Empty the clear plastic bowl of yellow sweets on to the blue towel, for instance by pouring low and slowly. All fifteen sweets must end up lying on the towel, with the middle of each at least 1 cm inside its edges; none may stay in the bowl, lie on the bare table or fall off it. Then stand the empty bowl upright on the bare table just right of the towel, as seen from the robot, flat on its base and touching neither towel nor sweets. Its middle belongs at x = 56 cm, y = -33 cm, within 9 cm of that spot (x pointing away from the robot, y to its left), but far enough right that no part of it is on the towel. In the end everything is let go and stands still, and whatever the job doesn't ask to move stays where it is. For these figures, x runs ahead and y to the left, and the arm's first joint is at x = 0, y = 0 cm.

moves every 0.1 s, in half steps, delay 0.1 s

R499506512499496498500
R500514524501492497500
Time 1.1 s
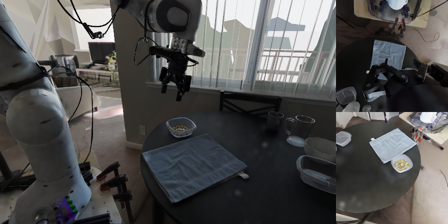C524 R501559412480598494436492576089e417462352

R498532555500484491500
R499548583501474487500
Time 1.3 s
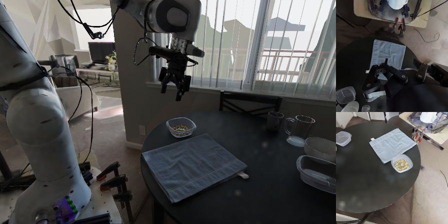C524 R501560416482598494433493574089e418462353

R500568614501462482492
R499582633499454478492
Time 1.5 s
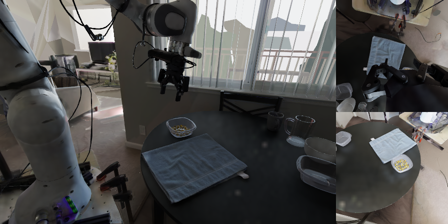C524 R501564422486599494429494570087e420462355

R504594643500448476489
R504600644500444474495
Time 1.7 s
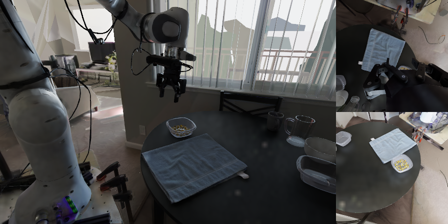C524 R500570433493599493421499561079e423463360

R508602643501440471491
R511602644501436471495
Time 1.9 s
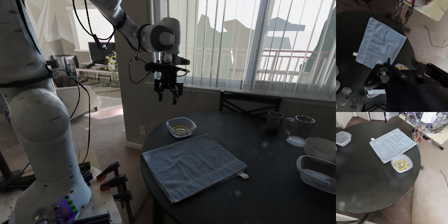C524 R499578444501600493413505549074e427464365

R512602641502434471490
R513602640502432469494
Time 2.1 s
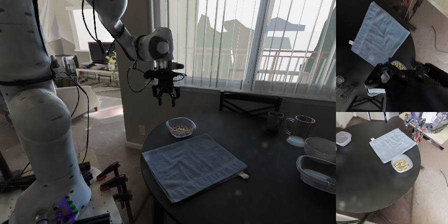C524 R498586454510599494407512534068e431466371

R515600629502430469490
R514598623502430469494
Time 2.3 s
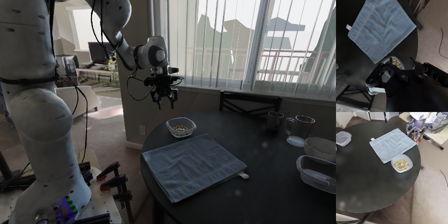C524 R498594464519598497403520517062e435468378

R514596607502432469490
R514592597503432468494
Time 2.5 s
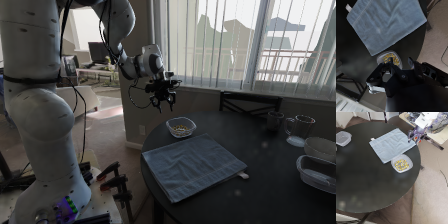C524 R498601472527596502404527499056e438472383

R517582578502440471492
R515572563504446474500
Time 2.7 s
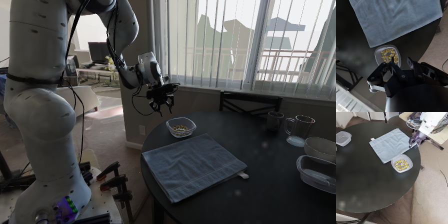C524 R498608477534594508408535483051e441475389

R516550546503460481500
R515532535504472485500
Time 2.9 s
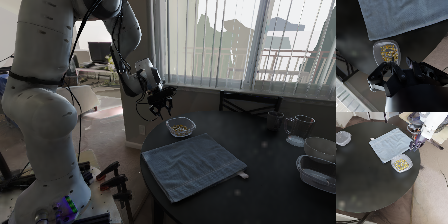C524 R498613480537592512413539471048e442478392

R514514527502484490500
R513502520503492492500
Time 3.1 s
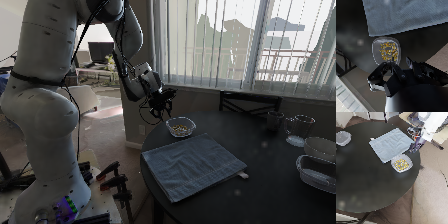C524 R499615481539591514415541467048e443479394

R510496518502496495500
R509496516
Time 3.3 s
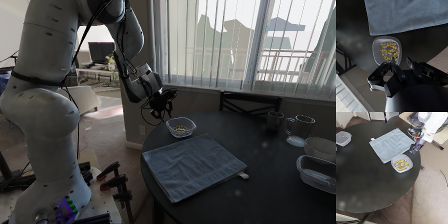C524 R499615482539591515416542466048e443480395

R509496511
R511498510
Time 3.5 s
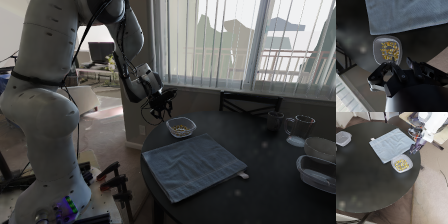C524 R499615482540590515416543465048e443480395

R508498509
R505500507
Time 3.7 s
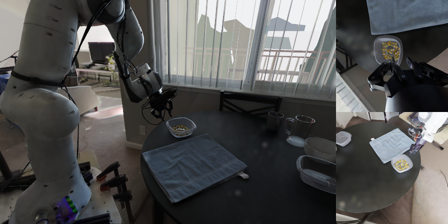C524 R500615483540590516417543466048e443480395

R502502504
hold
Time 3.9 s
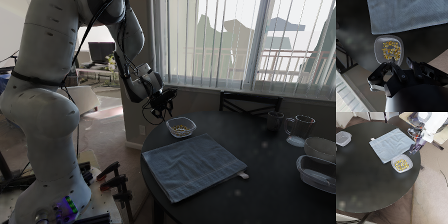C524 R500615483541590516417544466048e443480395

hold
hold
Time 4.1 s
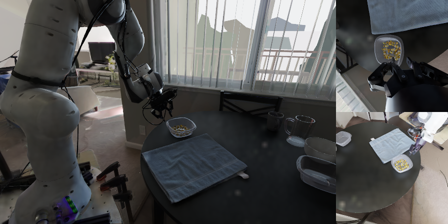C524 R500615483541590516417544466048e443480396

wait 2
R497510499
R497522499
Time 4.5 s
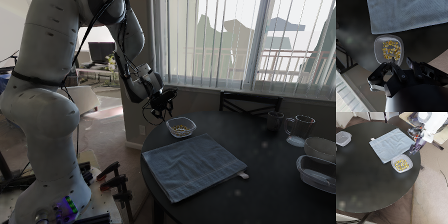C524 R500615483541590516417544466048e443480396

R501552502500498500500
R504580505500496500500
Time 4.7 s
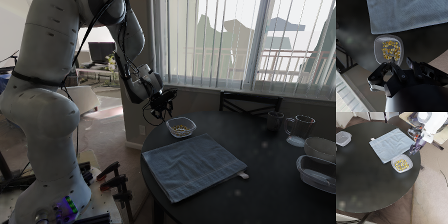C524 R500617483541590516417544466048e444482397

R516598511
R527604517
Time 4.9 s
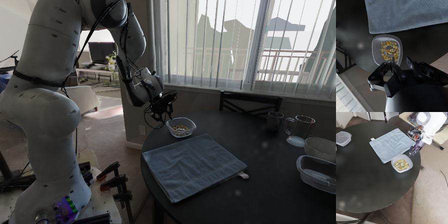C524 R500623483541590517417544465048e445485400

R529584520
R527562521
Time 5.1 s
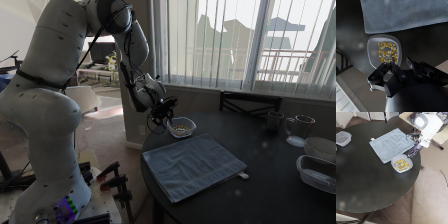C524 R502632483540590516417543464048e447490405

R519534518
R511514515
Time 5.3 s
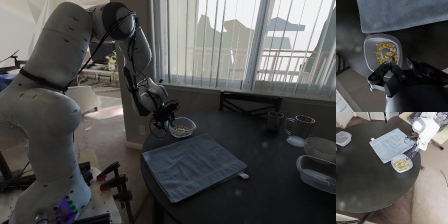C524 R504635484540590516417543464048e448493407

R505502511
R503498507
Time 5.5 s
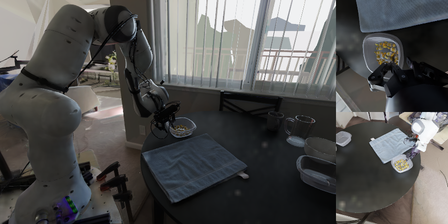C524 R504635485540590517417544464048e448494408

hold
hold
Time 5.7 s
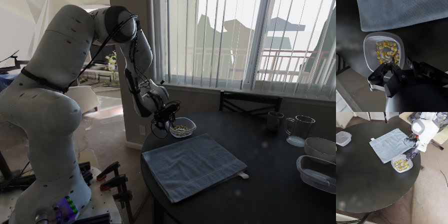C524 R504635486541590517418544464048e448494408

R501502497501500502460
R501504497501500502460
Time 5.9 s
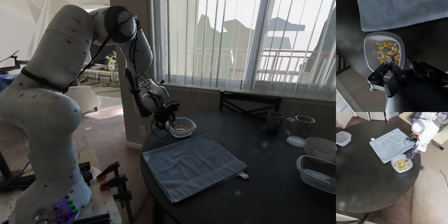C524 R504635486541590517418544464045e448494408

R499504498501500502460
R499504498500500500465
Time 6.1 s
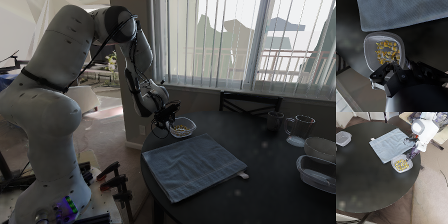C524 R504635486540590517418544464022e449494408

R499502498500500500475
R500500500500500500483
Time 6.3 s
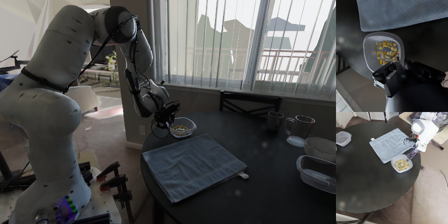C524 R504636486540590517417544464017e449494408

R500500500500500500483
R500500500500500500483
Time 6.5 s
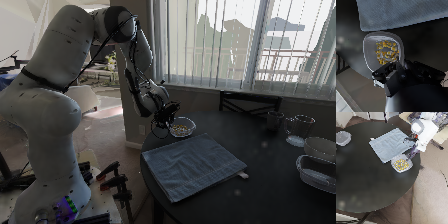C524 R504635486540590517417544465017e449494408

R500490500
R500482500
R504460500
R508438503
R510432502
R511434500
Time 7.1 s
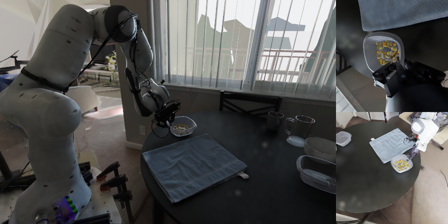C524 R506631488540589519418545465017e449492406

R505452491
R497468484494500501490
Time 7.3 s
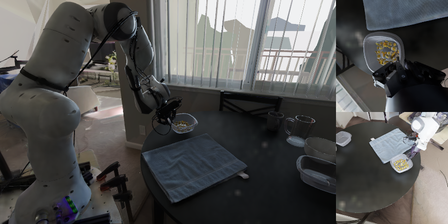C524 R507628489541589520418545466017e449491405

R492480482492500501490
R489484481492500501490
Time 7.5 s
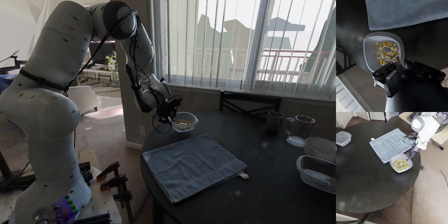C524 R508628489541589520418545465017e449491404

R489484481494500501490
R489484481494502501490
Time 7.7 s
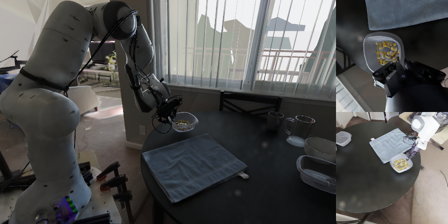C524 R507628488541589519418545465017e449491404

R493484484
R494486487
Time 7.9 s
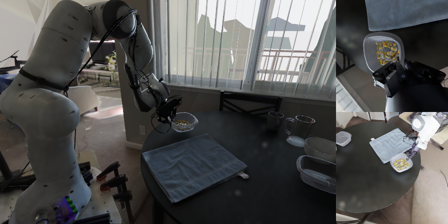C524 R506626487541590517417544465017e449489403

R497490493
R500498496
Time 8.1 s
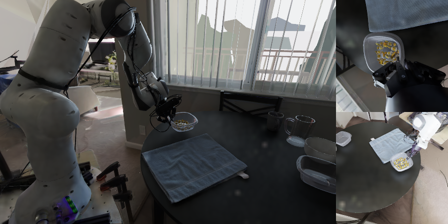C524 R506625486541590517417544465017e448488402

hold
R501504502
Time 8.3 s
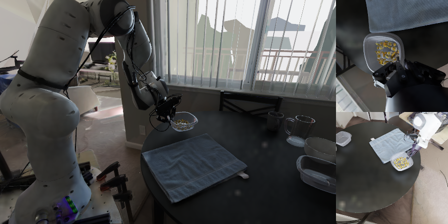C524 R506625486541590517417544465017e448488402

R502504504
R502504505
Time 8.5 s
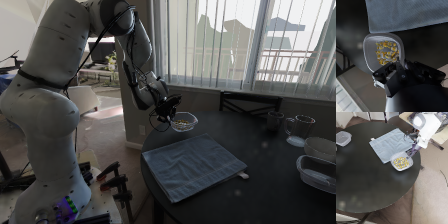C524 R506625486540590517417544465017e448488402

R502504505
R502504505
R502504505
R502504505
R502504505
R502504505
R502504505
R502504505
R502502505
R501502506
hold
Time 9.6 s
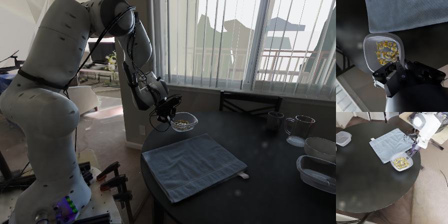C524 R506626486541590517417544465017e449488402

hold
hold
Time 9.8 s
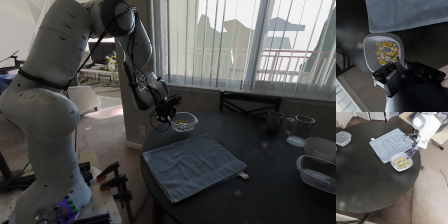C524 R507626486541590517417544465017e449489402

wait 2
R499496494501504502490
R503492488500510504490
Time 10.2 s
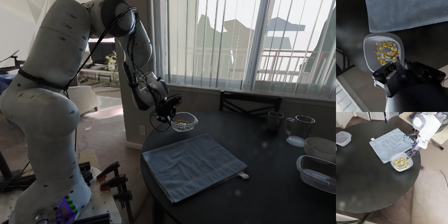C524 R506626486541590517417544465017e449489402

R509482470498522510490
R516472452495532513490
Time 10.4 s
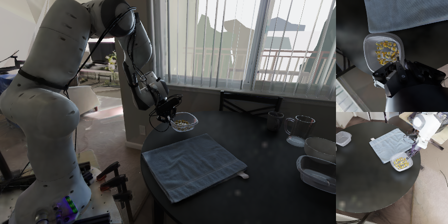C524 R507626486539591516415542469017e449488402

R523458429493544518490
R529444411491554524490
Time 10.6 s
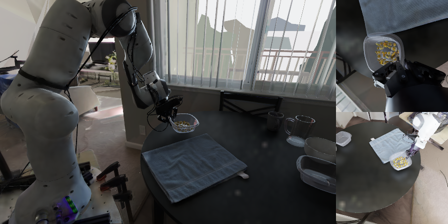C524 R509625483536592511410538478017e450488400

R527438397493560529490
R522436390495562533490
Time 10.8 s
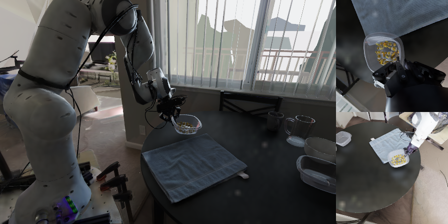C524 R512621478531595504405531493017e452485397

R518442387498560536490
R516448386501560537490
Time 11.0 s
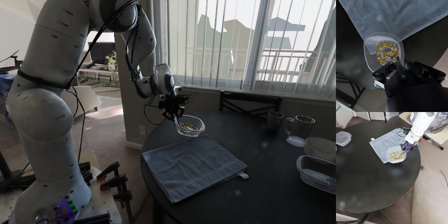C524 R515618472522597500403522510017e453483392

R514452387503558538490
R512454388507558541490
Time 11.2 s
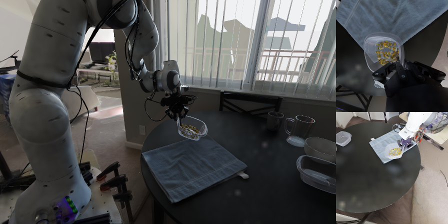C524 R517615465513599499404512526017e454481388

R511454390511556541490
R512454392516556541490
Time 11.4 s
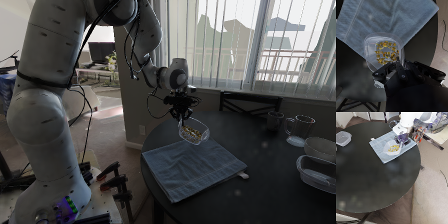C524 R520612458502600501409501541017e456479383

R511452395521552543490
R510452398526548545490
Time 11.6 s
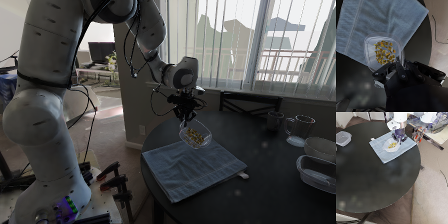C524 R522610451491599507417489554017e457478378

R508452403533544545490
R505454406537542545490
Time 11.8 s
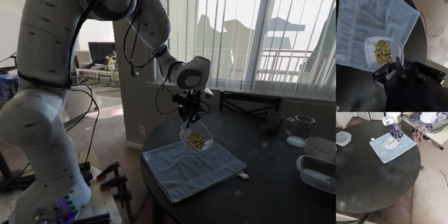C524 R525607444481597518427474563017e458477373

R506458408542536545490
R506460410545530543490
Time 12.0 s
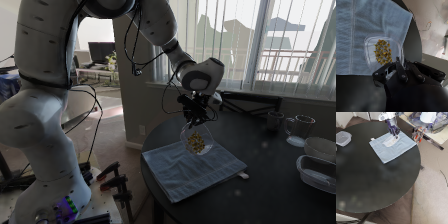C524 R527604438473591531438459567017e460477368

R514460407550522544490
R524460406553516542490
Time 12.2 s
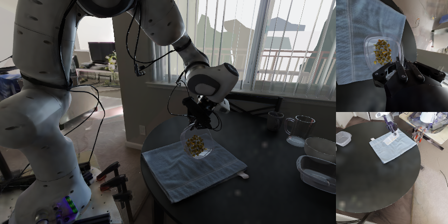C524 R528601431466583544449445565017e462477363

R529464417553510540490
R535472430552506538490
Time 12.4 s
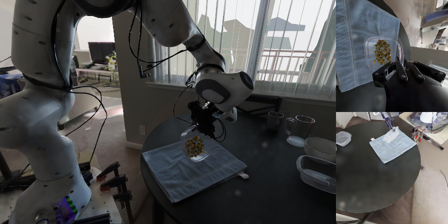C524 R531597422459570558459429557017e466479356

R528480450546502535490
R523486468541498530490
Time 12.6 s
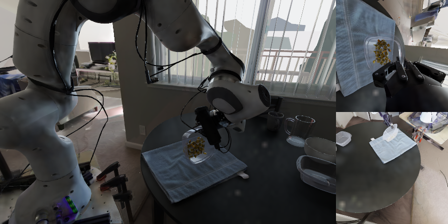C524 R532596418455562565465421551017e469482352

R513492490535496526490
R502492505533496525490
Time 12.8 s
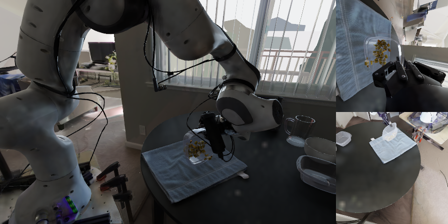C524 R534596416452552570470415543017e474486349

R487494530530496524490
R475492548529498522490
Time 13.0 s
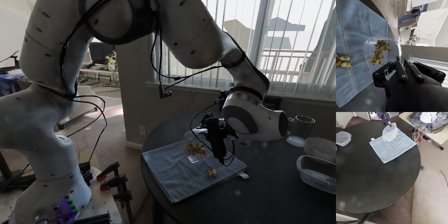C524 R534596417449544574475410536017e477490348

R465494565529498522490
R458492573529498522490
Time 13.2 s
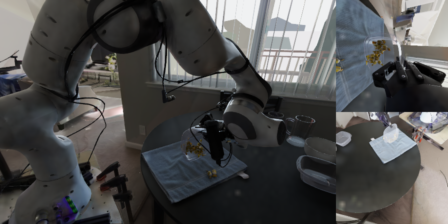C524 R531596424446534577480406528017e480493348

R455494572530498524490
R456494569532498523490
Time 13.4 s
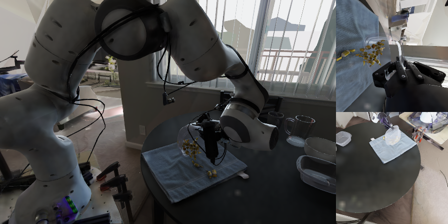C524 R528595429445528579484404523017e482495348

R456498565533498525490
R460498563533498525490
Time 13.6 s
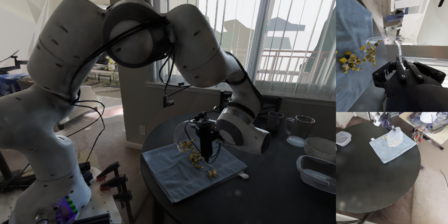C524 R525595434444519581489402515017e484498348

R468500551529498522490
R476500539523498518490
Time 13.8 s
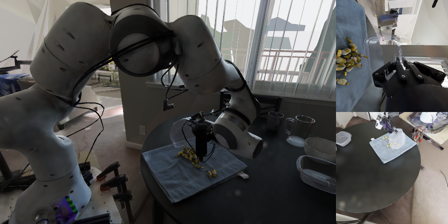C524 R522595439443509582494400508017e486502348

R486498519516498512490
R492494506510498509490
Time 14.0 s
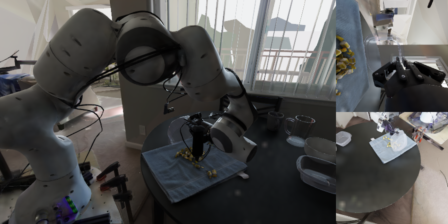C524 R521596442443503582498400502017e488506348

R497492497504496505490
R496490495
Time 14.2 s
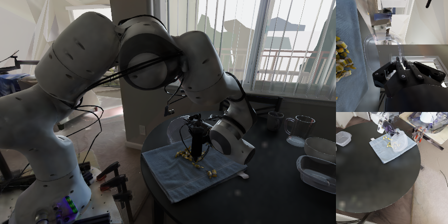C524 R521596443443502582498400501017e489506348

R495492493
R493494494
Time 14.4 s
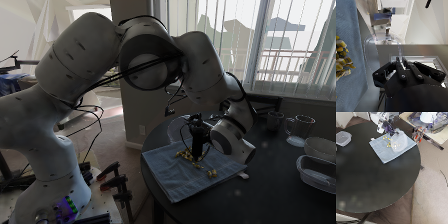C524 R521595443443502582498400501017e489507348

R491498495
R493500494
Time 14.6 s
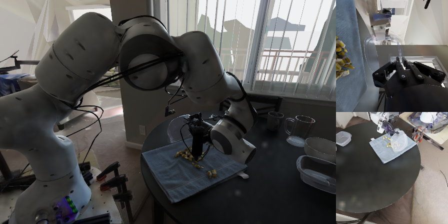C524 R521595442443501582499400500017e489507348

R496502495
R498504495
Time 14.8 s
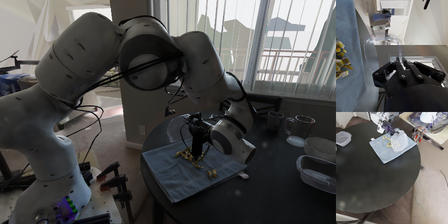C524 R521595442442500582499400500017e489507348

R498504495
R498504495
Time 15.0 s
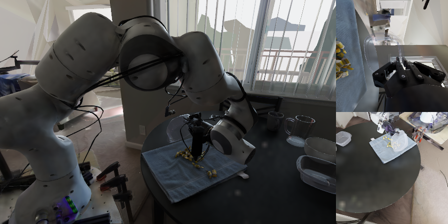C524 R521595442442500582500400500017e489507348

R498502496
hold
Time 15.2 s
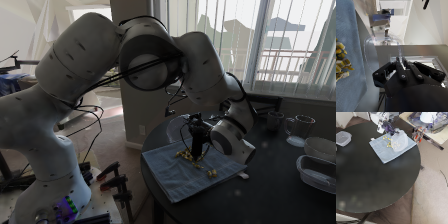C524 R521595442442501581500400501017e489507348

hold
hold
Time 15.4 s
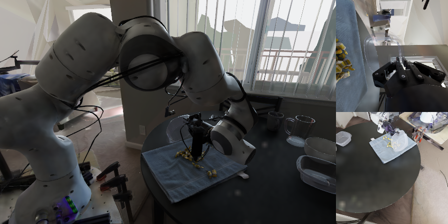C524 R521595442442501581500400501017e489507348

hold
R501494497496500495490
R504488494490502493490
R511478486478502484490
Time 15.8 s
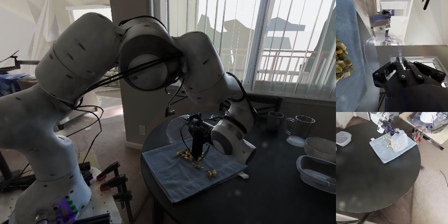C524 R521595441442502581499400502017e488506348

R516466478465504476490
R526466460446506462490
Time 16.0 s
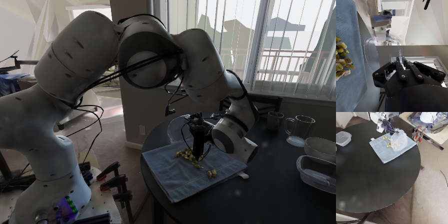C524 R524593440442510581494401508017e486502349

R531468447434506455490
R535482430425508448490
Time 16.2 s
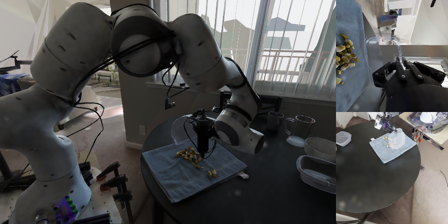C524 R527591437444523579487403519017e482496350

R539494420422508447490
R545514408422510447490
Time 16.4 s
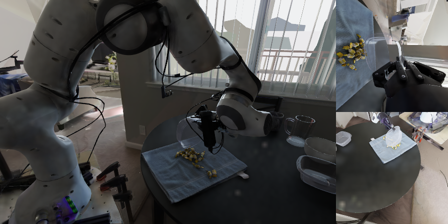C524 R532590432449545573475411537017e476488352

R549530402423510449490
R555540395425510448490
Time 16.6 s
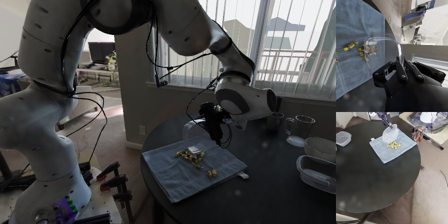C524 R537592425457565563465424554017e470482355

R558542394426510450490
R563546389426510451490
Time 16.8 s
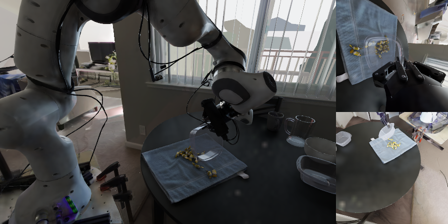C524 R542595417467581549458441569017e465479357

R567550388426508451490
R572562385427508453490
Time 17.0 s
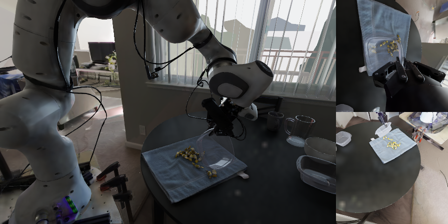C524 R548599408478592532453461579017e463477360

R574574385429508453490
R576590388432506454490
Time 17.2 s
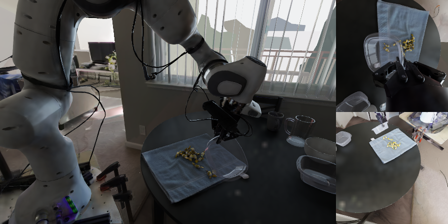C524 R555604398490599513451484586017e463478362

R575606393432504455490
R571618408437504460490
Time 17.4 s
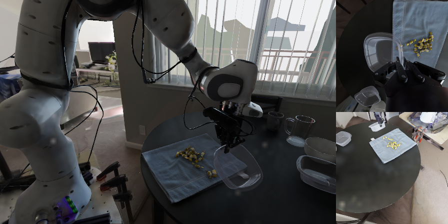C524 R561610389501600493452506588017e465480366

R566624421440502463490
R554612444454500470490
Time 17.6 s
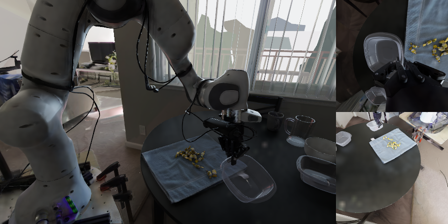C524 R565619380510597476455526586017e468484372

R549598463465498476490
R539576481479498483490
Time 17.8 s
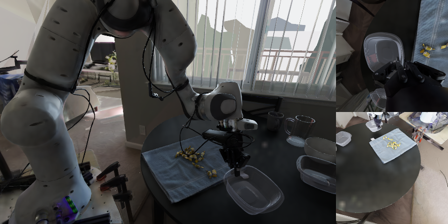C524 R568628376516592464458540582017e472490379

R533558490488498488490
R523542498494496492490
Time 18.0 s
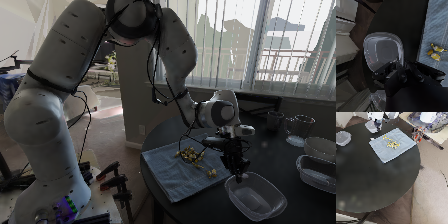C524 R569631375518590460459543580017e473493381

R517530504499496494490
R512520508
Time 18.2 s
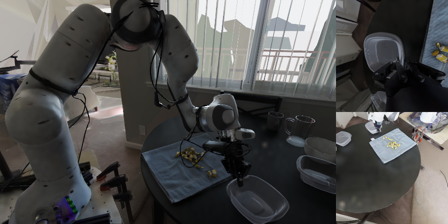C524 R570634374519589459459545580017e474496383

R508512509
R506508508
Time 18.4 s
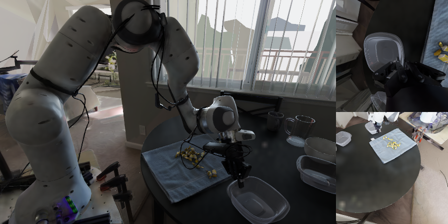C524 R571634374519589459460545580017e475496383

R504506509
R502508510
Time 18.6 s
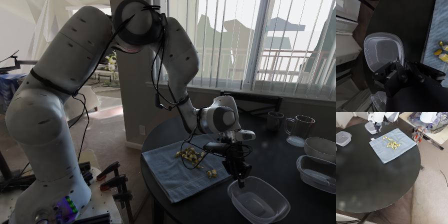C524 R571634374520589459460545580017e475496383

R501508506
R497506503
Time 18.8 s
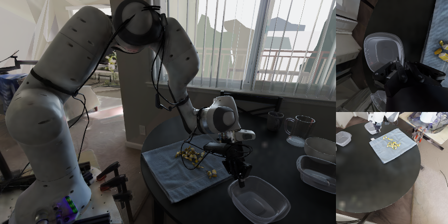C524 R572635375521589460459545579017e475497383

R496504502
hold
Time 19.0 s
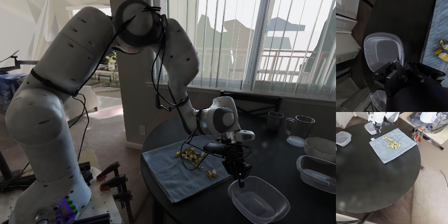C524 R572635375521589460459545579017e475497383

hold
R496498500
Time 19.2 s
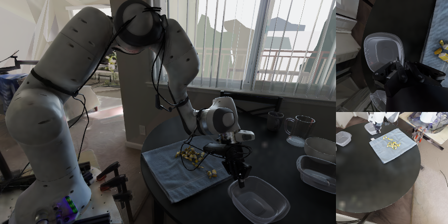C524 R571635375521589460459545579017e475497383

R496498500
R496498500
R497498499
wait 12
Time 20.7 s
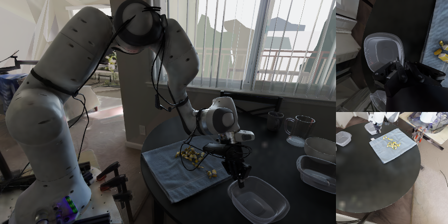C524 R571635375521589460459545579017e475497383

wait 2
R501500502500500500530
R501502502500500500530
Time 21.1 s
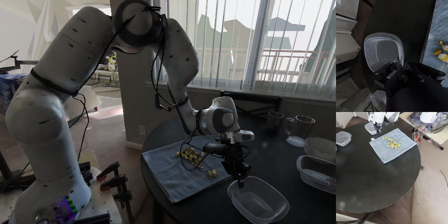C524 R571635375521589460459545579022e475497383

R501502502500500500529
R501502502500500500520
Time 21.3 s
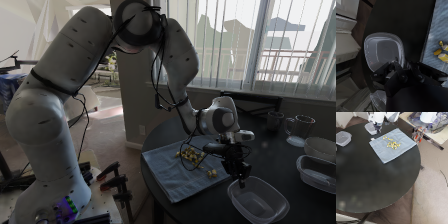C524 R571635375521589460459545579036e475497383

R501502502500500500511
hold
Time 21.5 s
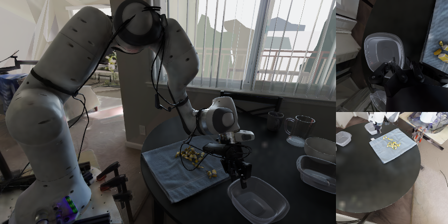C524 R571635375521589460459545579047e475497383

R498492505
R497484508
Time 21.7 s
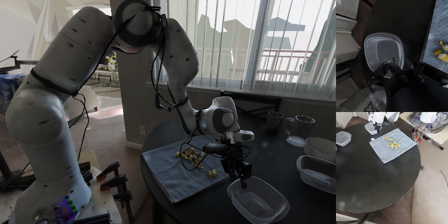C524 R571635375521589461459545579047e475497383

R492460517
R486438523
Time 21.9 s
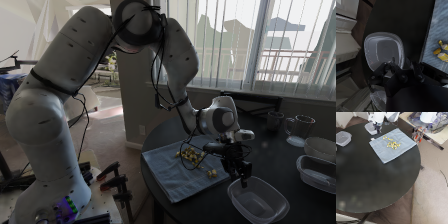C524 R572633377522590461459545580047e474495383

R478410525
R474390525
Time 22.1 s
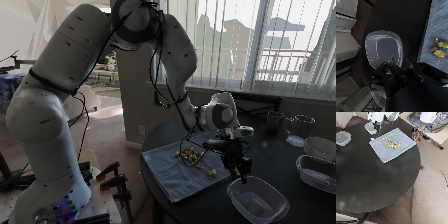C524 R572627379523589461459545580047e471492383

R473388518
R474394511
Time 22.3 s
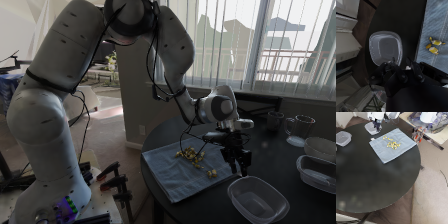C524 R571620381523589461460545580047e468488382

R477420503498500505500
R481444497499498507500
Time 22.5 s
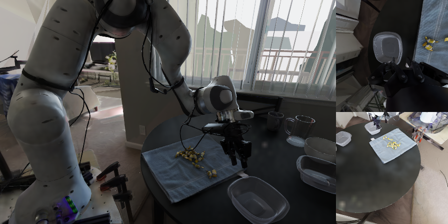C524 R570613382523589461461545580047e465485380

R484472494497498508500
R487490495497498508500
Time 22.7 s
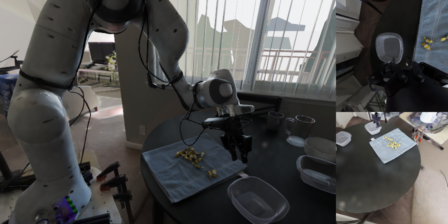C524 R570609381523589461460545580047e463482379

R488500497499498507500
R490502498498498505500
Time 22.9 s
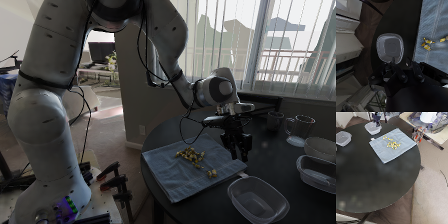C524 R569609381522589461460545580047e463482379

R491502500498498505500
R494500501
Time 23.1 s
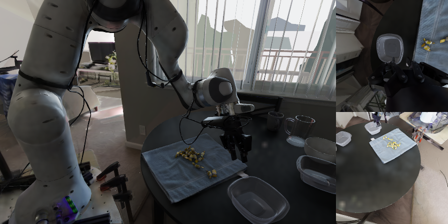C524 R569609381522589460459545579047e463482379

R496498502
hold
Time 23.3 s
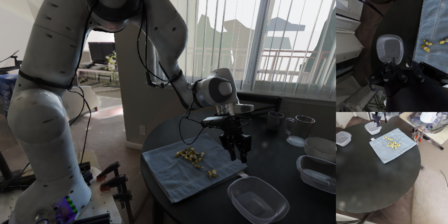C524 R568610381521589460458545579047e463482379

hold
hold
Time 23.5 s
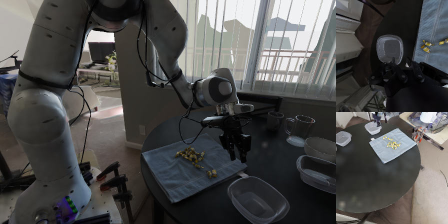C524 R568609381521589460458545579047e463482378

hold
hold
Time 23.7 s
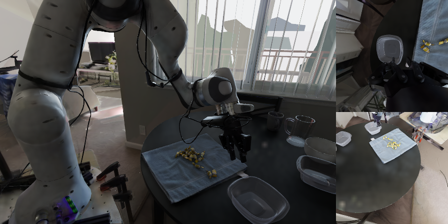C524 R568609381521589460458545579047e462482378

hold
hold
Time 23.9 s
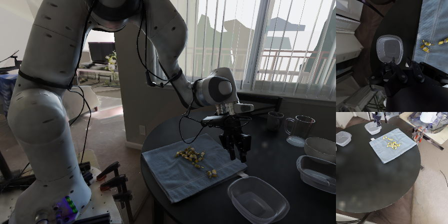C524 R568609381521589460458545579047e462482378

hold
hold
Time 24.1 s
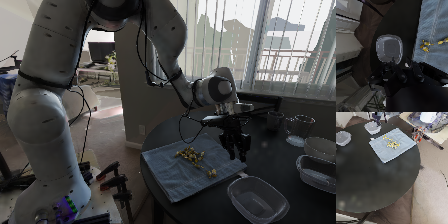C524 R568609381521589460458545579047e462482378

hold
hold
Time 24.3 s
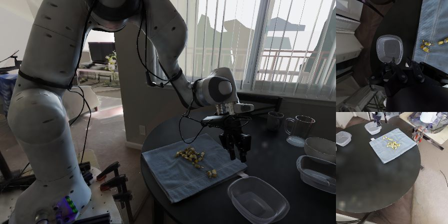C524 R568609381521589460458545579047e462482378

hold
hold
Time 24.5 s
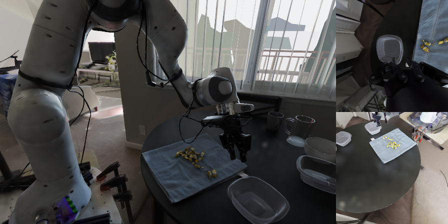C524 R568609381521589460458545579047e462482378

hold
hold
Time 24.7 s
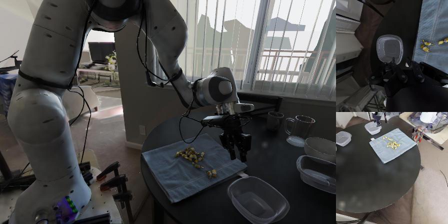C524 R568609381521589460458545579047e462482378

hold
hold
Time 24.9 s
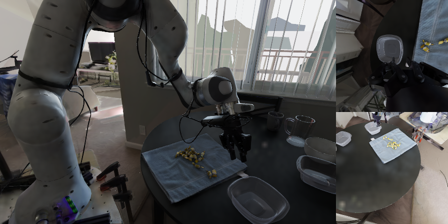C524 R568609381521589460458545579047e462482378

done
